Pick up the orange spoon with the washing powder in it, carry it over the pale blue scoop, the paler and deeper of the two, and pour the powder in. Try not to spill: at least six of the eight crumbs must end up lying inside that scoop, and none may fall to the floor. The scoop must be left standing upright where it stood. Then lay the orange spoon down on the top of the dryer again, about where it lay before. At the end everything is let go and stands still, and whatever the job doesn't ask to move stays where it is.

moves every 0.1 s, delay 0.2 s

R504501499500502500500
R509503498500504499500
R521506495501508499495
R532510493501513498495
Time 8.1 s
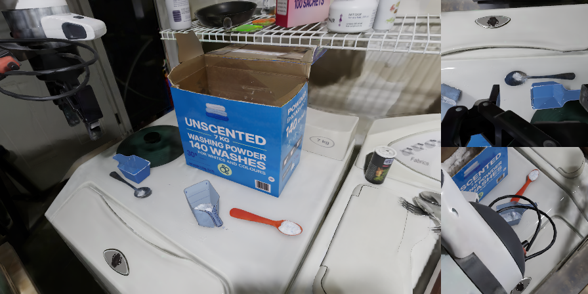C536 R427563353498600497423501563088e357474263

R549515489501520497490
R560519486501524496494
R571523484502529495487
R578525483502532495492
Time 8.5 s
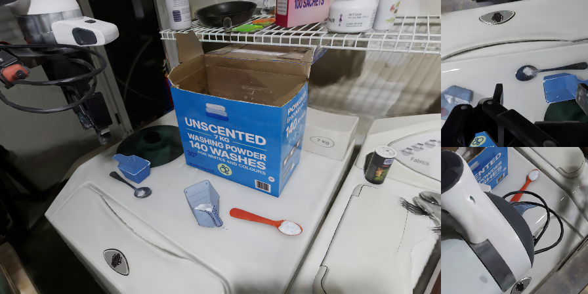C536 R436565351499600499431500572079e358473265

R582526483501534495486
R585525483501534495493
R587524485501534495487
R588524485501534495493
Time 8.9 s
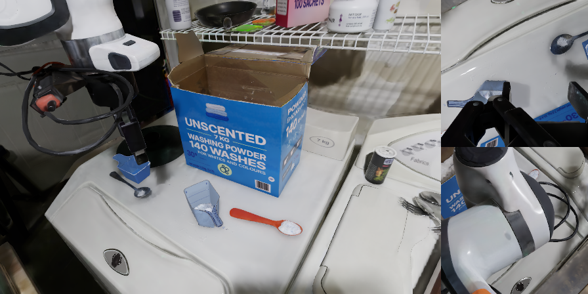C536 R456572345504600502457500590063e364471273

R588525485501534495486
R587526485501534495492
R582529486501533496489
R578532487501531496495
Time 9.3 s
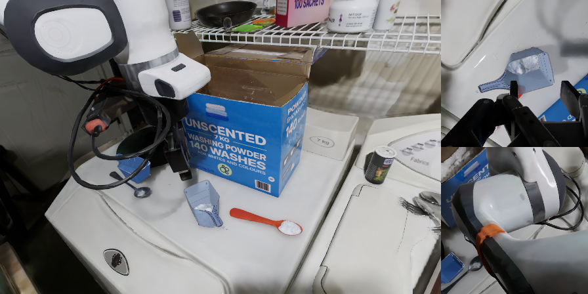C536 R480579340510599503489498599048e377469283

R569536489501528496493
R562540491501526497500
R550542494501522497500
R542543496501520497500
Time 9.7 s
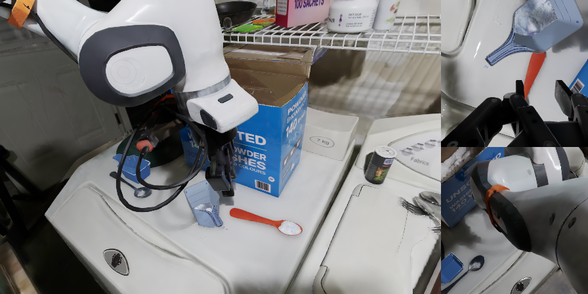C536 R500588335515599501519496598039e392472292

R533538498501516498500
R527532498501513498500
R521522499501510499500
R517514499501508499500
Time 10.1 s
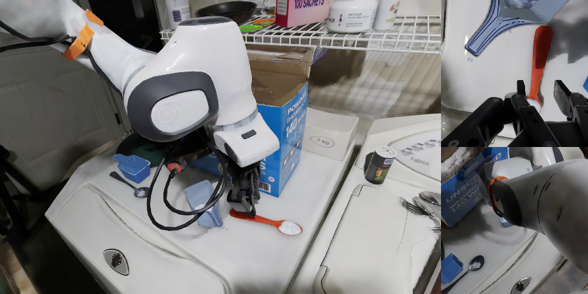C536 R509601334517598498536495593037e404476298

R513507500501506499500
R511502501502504499500
R509500501502503499500
R508499501501503499500
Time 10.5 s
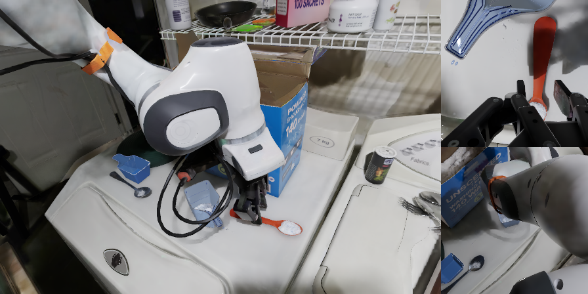C536 R512606333518598497541495591037e408478301

R507499500
R507499500
R506500500
R505501500
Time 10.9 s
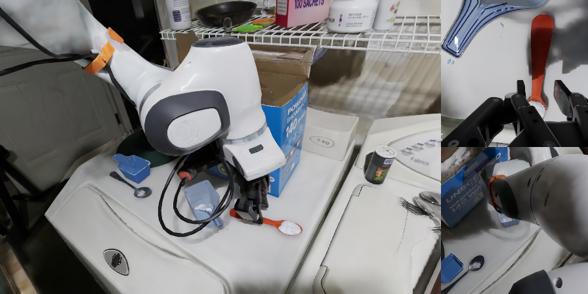C536 R513606333518598498542494591037e409479301

R503501500
hold
hold
hold
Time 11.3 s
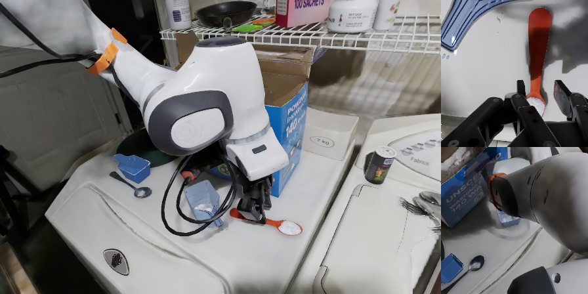C536 R514606333518598498543494590037e409479301

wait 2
R498502501
R498505501
R498506501
R498508502
R497510502
R497508502
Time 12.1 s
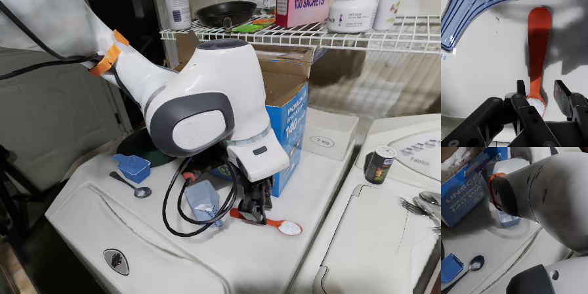C536 R515607333519598498543494590037e410479302

R496509502
R496509503
R496508503
R496509503
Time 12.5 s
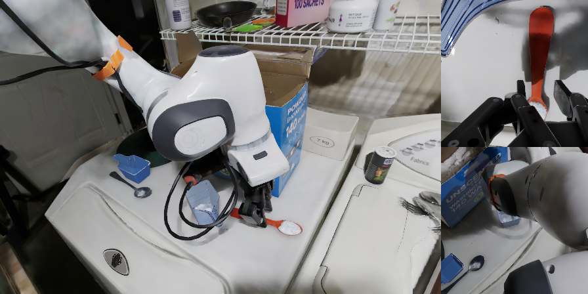C536 R515609333519598497543494590037e411480303

R496510503
R495508503
R495509503
R495509503
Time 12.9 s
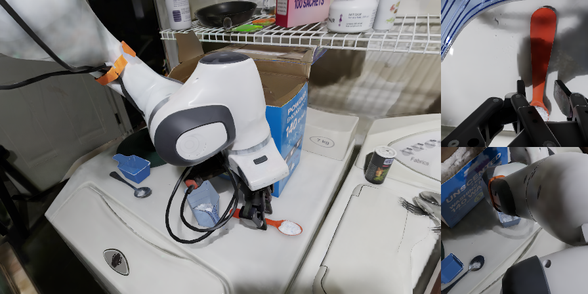C536 R515611333519598497544494590037e412481303

R495508503
R495508503
R495508503
R495510502
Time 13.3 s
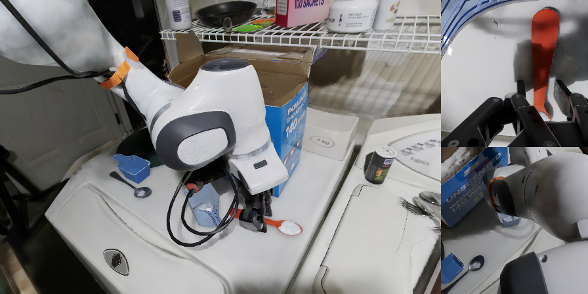C536 R515613333519598497544494590037e413482304

R494512502
R500500500
hold
hold
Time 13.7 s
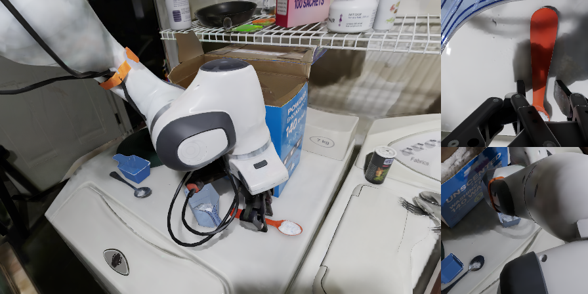C536 R515613334519598498544494590038e413482304

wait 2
R499503500
R499505500
R499505500500500500463
R499505500500500500463
R499504500500499500466
R497501499500499500475
R497499499500499500484
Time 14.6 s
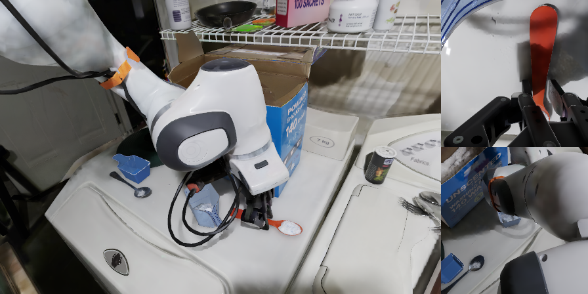C536 R516613333519598498544493590021e414482304

R497496499500499500487
R497490499500499500487
R497483499500499500487
R497472499
R495463498
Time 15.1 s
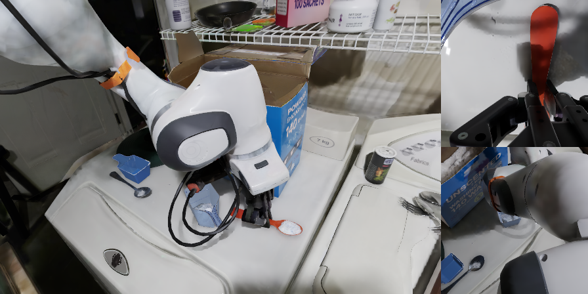C536 R516613334519598498544493589014e413482304

R493454497
R492448496
R489447496
R488449496
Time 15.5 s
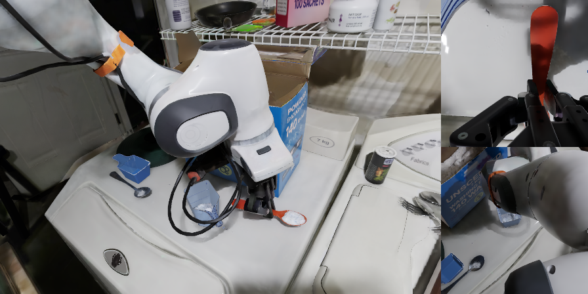C536 R517605335520598499544492589014e410480302

R481456498497499502490
R475462501497499502490
R465471507497499501490
R457478511
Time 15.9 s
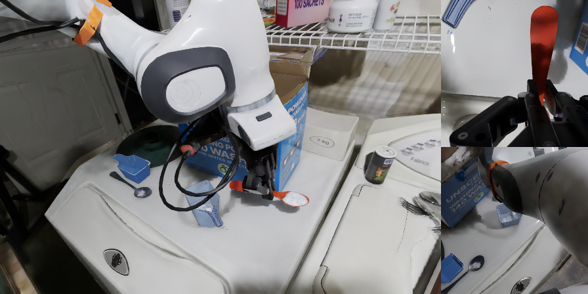C536 R516591335520598500544491589014e404476298

R445487514
R436493516
R434496515
R435497513
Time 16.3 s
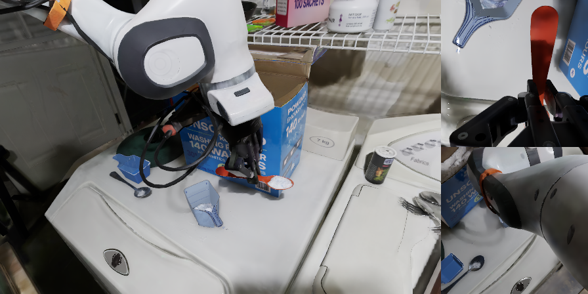C536 R508586340520598499543492590014e397473295

R443497509
R450497505
R461497501
R470497499
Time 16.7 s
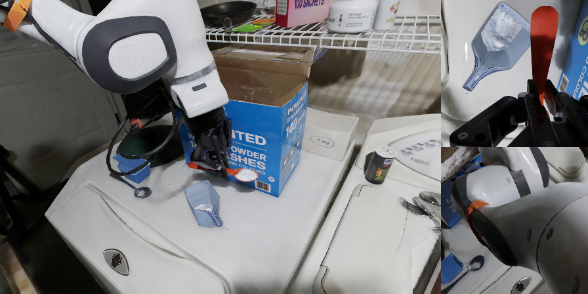C536 R493586347519598499543493590014e389471292

R478497496
R484498495
R487498494
R489498495
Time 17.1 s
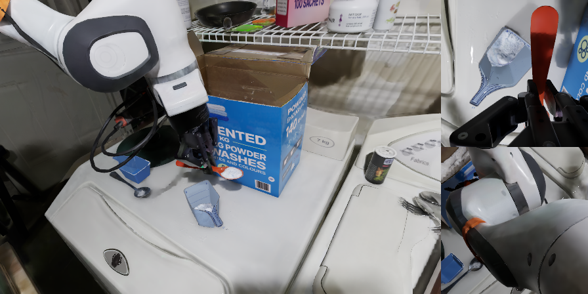C536 R487585348519598499543493590014e385470290

R489498495
R490498495
R490498496
R493498497
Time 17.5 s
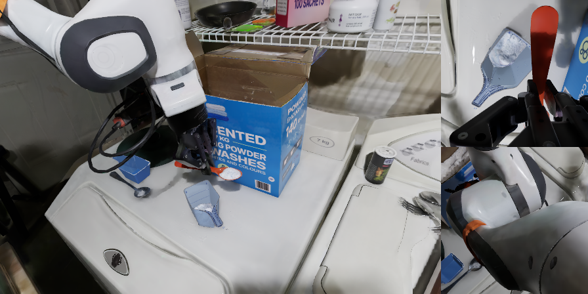C536 R487586347519598498543493590014e385470290

R496498498
R498499498
hold
hold
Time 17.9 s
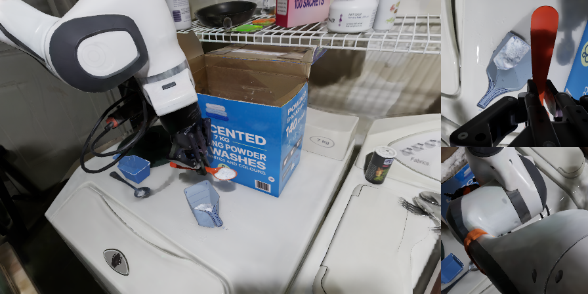C536 R484585347520598498543493590014e383470288

R502501500
R502501500
R502501501
R502501501
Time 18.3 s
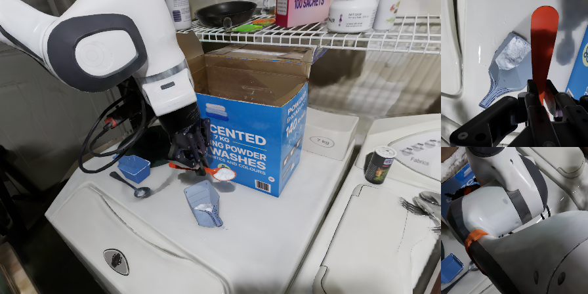C536 R484585346520598498543494590014e382469288

R502501501
R502501501
R502501501
R502501501
R502501501
R502501501
R502500501
R502500501
R502499501
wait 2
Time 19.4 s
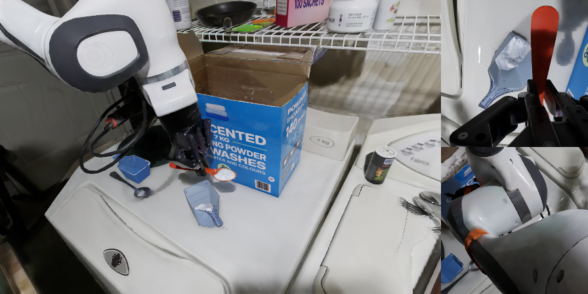C536 R484585347519598497543494590014e383470288

hold
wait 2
R494500501501499502490
R490501502502499504490
R477501505504499508490
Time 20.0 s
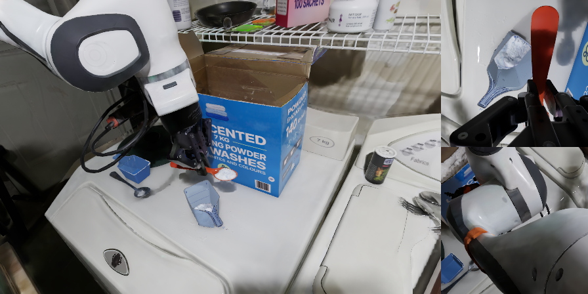C536 R484585347519598497544494590014e383470289

R466501508507499512490
R455499510510499516490
R447497510511499519490
R452495508512499520490
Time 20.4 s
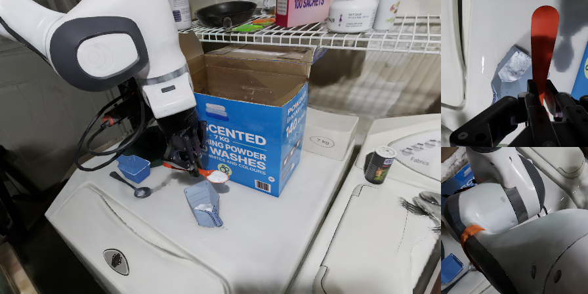C536 R479587348511599499544496590014e383470288

R459494505513499521490
R474494502514499521490
R487493500514499522490
R499492500514499522490
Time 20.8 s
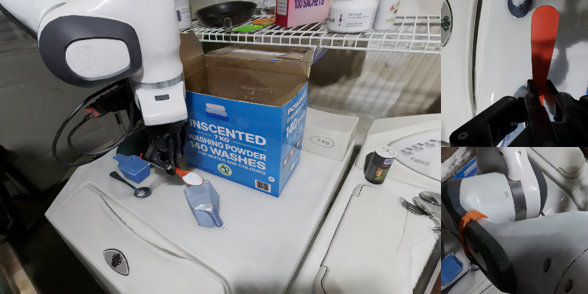C536 R466586351489599509545497589014e382469287

R506494501513500522490
R511496502513500523490
R514498502512500523490
R517498501512500523490
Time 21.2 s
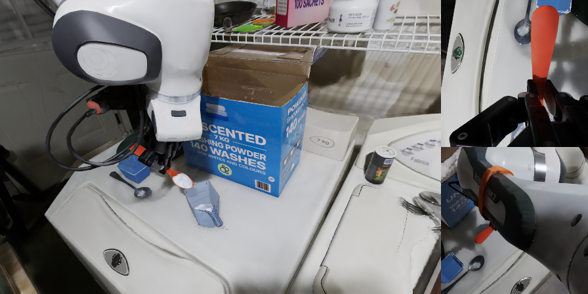C536 R462583349467592521546496589014e387470288

R519498500512500523490
R520497499513501523490
R521497498513501523490
R521497498512501521490
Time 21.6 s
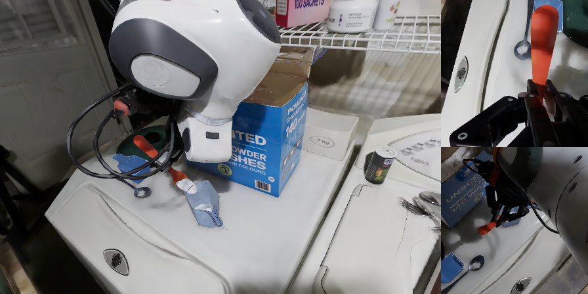C536 R464581349446579530546498589014e399474295

R522497498512501520490
R519498500509501515490
R517499500508501511490
R513499501505501506490
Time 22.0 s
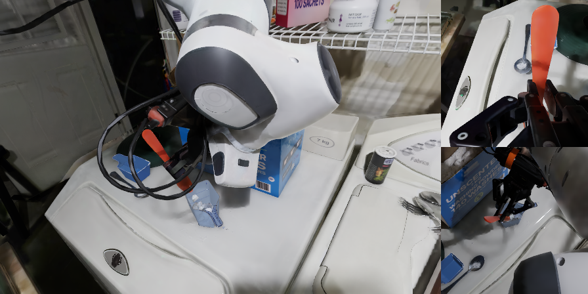C536 R467579347431561538547499588014e412480301

R510498502504501502490
R506497503501502496490
R503495504499502491490
R500494505494502482490
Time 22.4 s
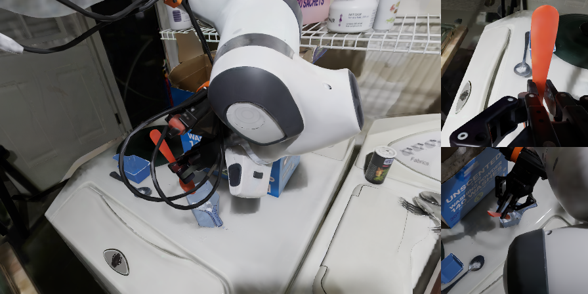C536 R469580347426555539546500589014e418484303

R497494505490502473490
R497495504486503466490
R497495502485503462490
R503500499484504460490
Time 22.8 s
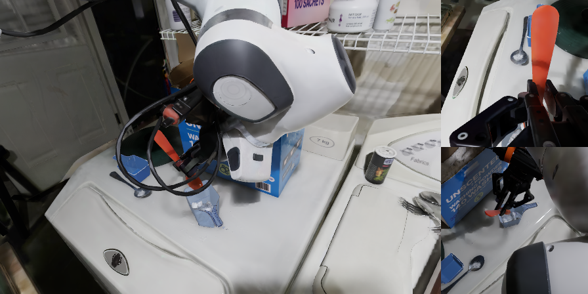C536 R472580348435569533544498590014e412481302

R508505497485504459490
R513510495485504459490
R517513494485503459490
R516513494487503462490
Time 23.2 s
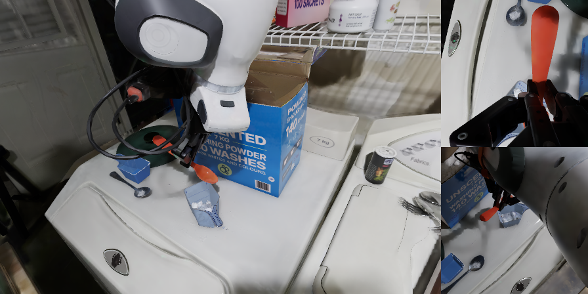C536 R476580349468593517543498590014e396473295

R514511496489502465490
R509508497493502473490
R504505498496502480490
R501501498500502487490
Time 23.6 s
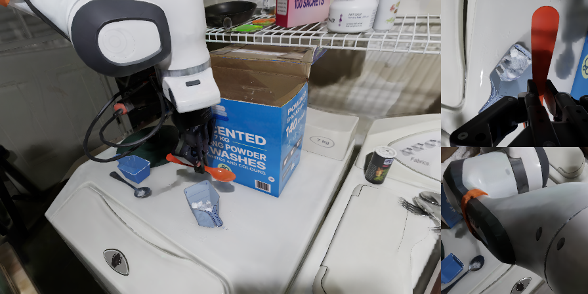C536 R484584347505600500542498591014e387470290

R499499498502501492490
R498498498503501495490
R497497498503501496490
R497498498502502496490
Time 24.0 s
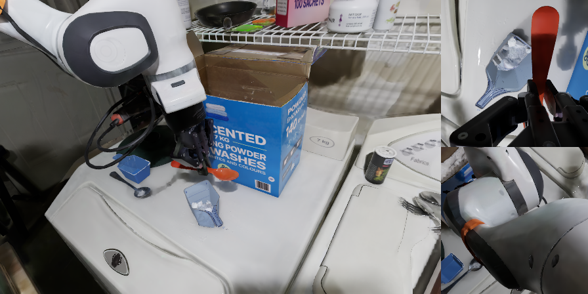C536 R485586347516599496541497591014e385470289

R497498498502502497490
R496499498502501498490
R497499498
R498499499
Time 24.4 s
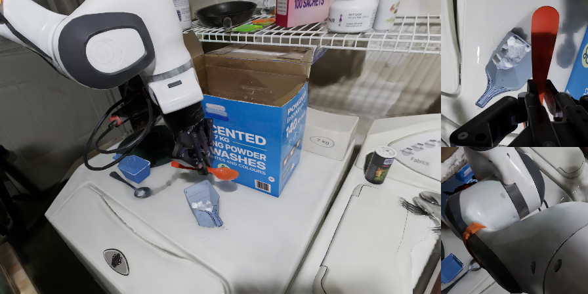C536 R485585347518598497542495591014e384470289

hold
hold
hold
R502501501
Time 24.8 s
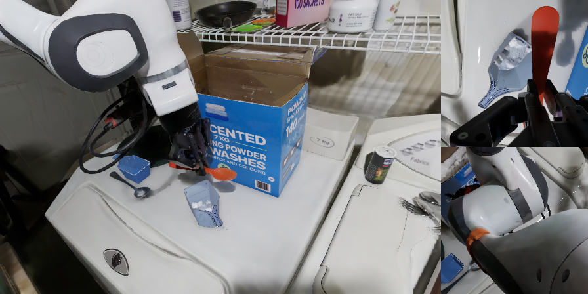C536 R484585347519598498542494590014e383470287

R502501501
R502501501
R502501501
R502501501
R502501501
R502501501
R502501501
R502501501
R502501501
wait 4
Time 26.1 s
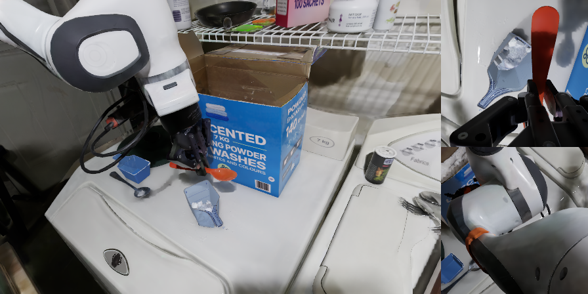C536 R484585347519598498542494590014e383470288

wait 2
R503499498
R508499496
R520498491
R530497486
R544496480
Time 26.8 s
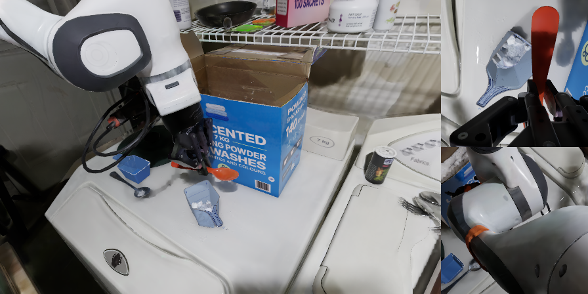C536 R486585346519598498543494590014e384470288

R555496476
R559500475
R559503475
R550514480
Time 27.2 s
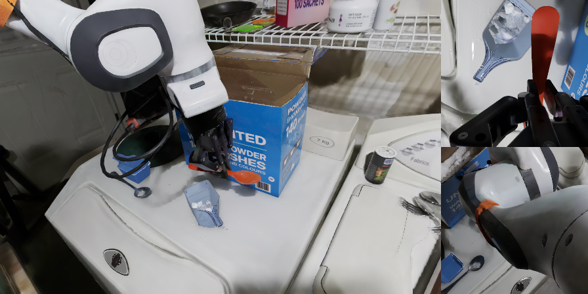C536 R498583341520598499544492589014e389471291

R541522485498498501490
R527534492
R518542497
R511548500
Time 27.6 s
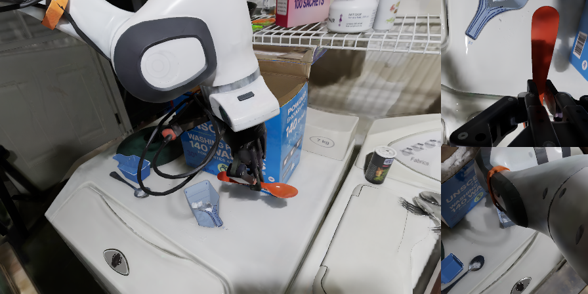C536 R512586334519598498545493589014e398474296

R507551500
R504547500
R502543500
R500533500
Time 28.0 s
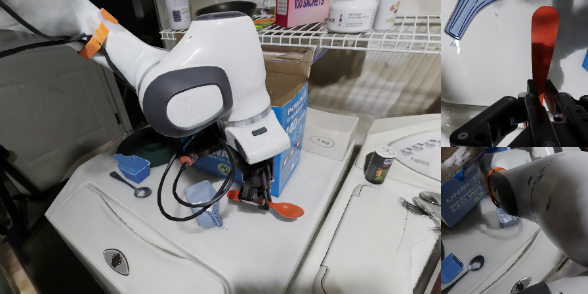C536 R515601333519598497545494589014e406478301

R499525500501497500490
R498514500501497500490
R498507501501497499490
R498501501501497499490
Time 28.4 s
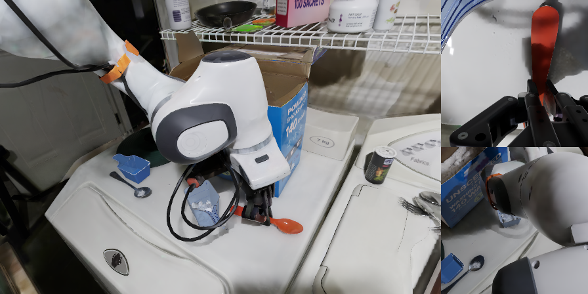C536 R516612333518598496545495589014e412481305

R498499502501497499490
R497498501501497499490
R497498501501497500490
R497499501
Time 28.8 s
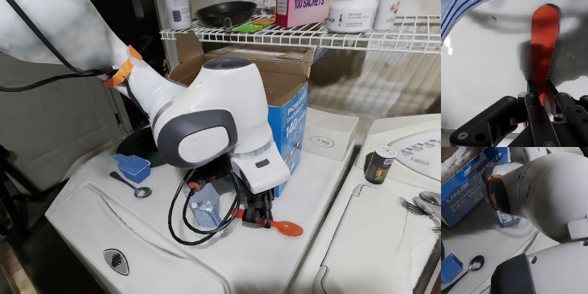C536 R516613333519598497545495589014e413482306

R497499501
R497498500
R497498500
R497498500
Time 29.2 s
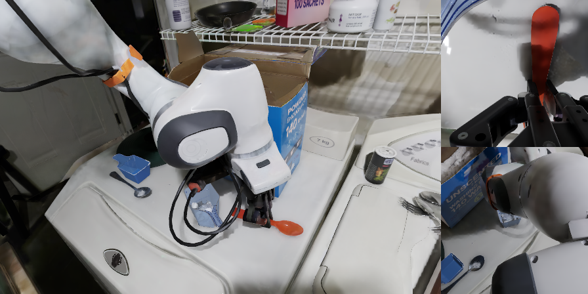C536 R516613333519598497543494590014e413482306

R497498500
R497498500
R498498500
R499498500
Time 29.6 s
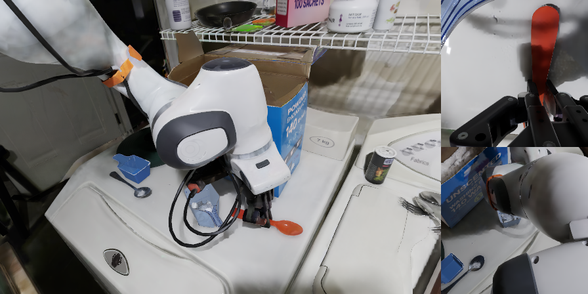C536 R516613333519598498543494590014e413482305

hold
hold
hold
R500501499500500500524
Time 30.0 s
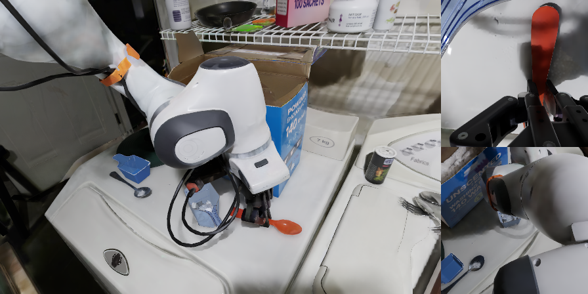C536 R515612333519598498543494590014e412482305

R500501499500500500524
R500500500500500500523
R500500500500500500514
R500496500500500500506
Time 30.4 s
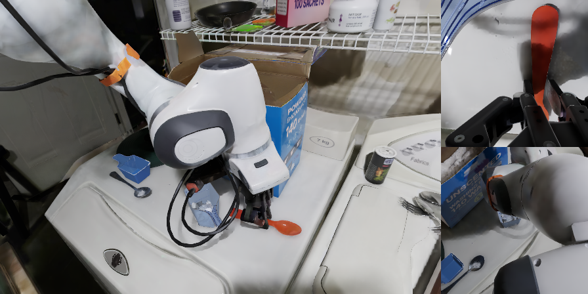C536 R515613333519598498543494590027e412481305

R500492500
R499480498500500500507
R498470496500500500507
R493455491499500501524
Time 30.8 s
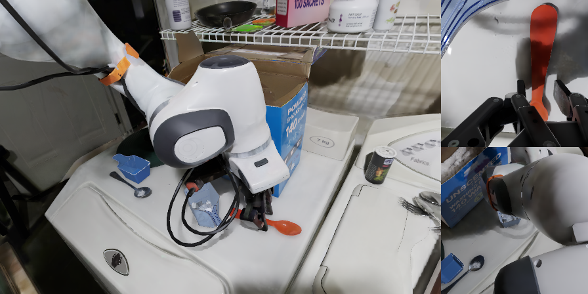C536 R516612333519598498543493590038e412481305

R489444485498500501518
R486441480498500501535
R483442478498500502526
R483456481498501502524
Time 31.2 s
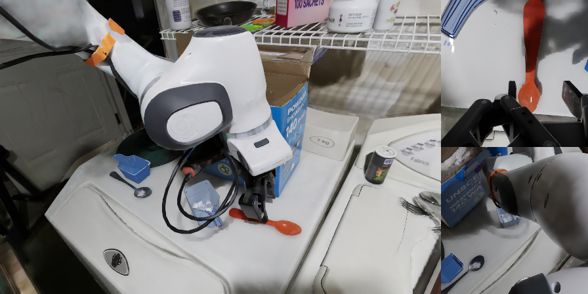C536 R516600333521598500542491590060e406477300

R486469485497501502515
R490485489497500502507
R493496492497501502500
R496502493497501502500
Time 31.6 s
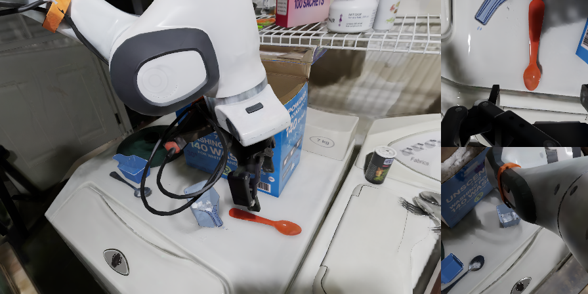C536 R513585329521598501542490590088e397473294

R497503493496501502500
R498502493497501502500
R499501494497501501500
R500501495497501501500
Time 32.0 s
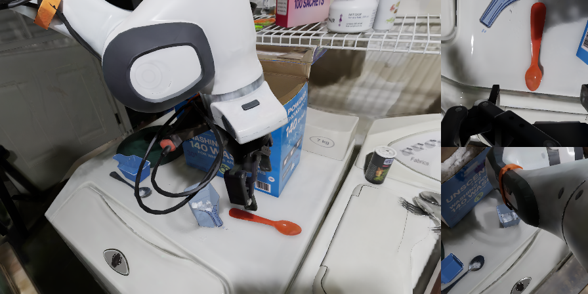C536 R512585328520598501542491590088e396472293

R500500498
hold
R501499503
R502499502
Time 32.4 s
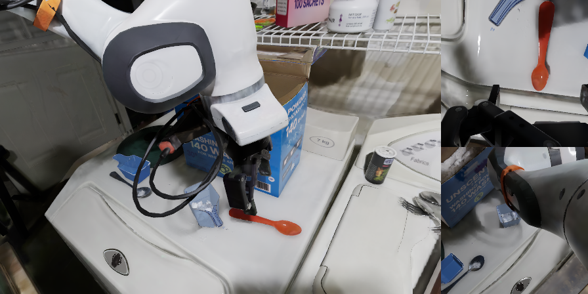C536 R511585326519598498542494591088e396472293

R502499501
R502499500
hold
hold
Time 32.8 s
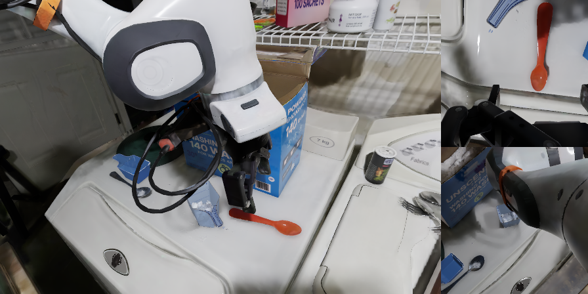C536 R511585327519598498543494590088e396472293

hold
hold
hold
hold
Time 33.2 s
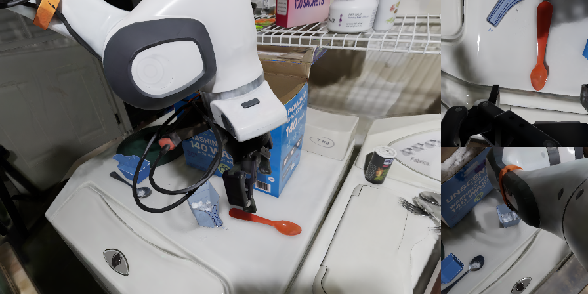C536 R511585327519598498543494590088e396472293

hold
hold
hold
hold
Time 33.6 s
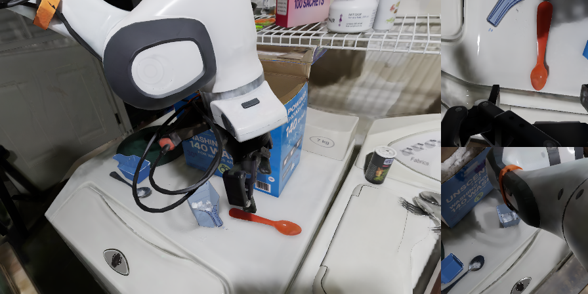C536 R511585327519598498543494590088e396473293

hold
hold
hold
hold
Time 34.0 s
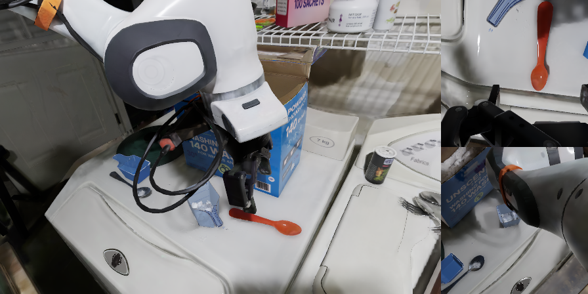C536 R511585327519598497543494590088e396473293

done
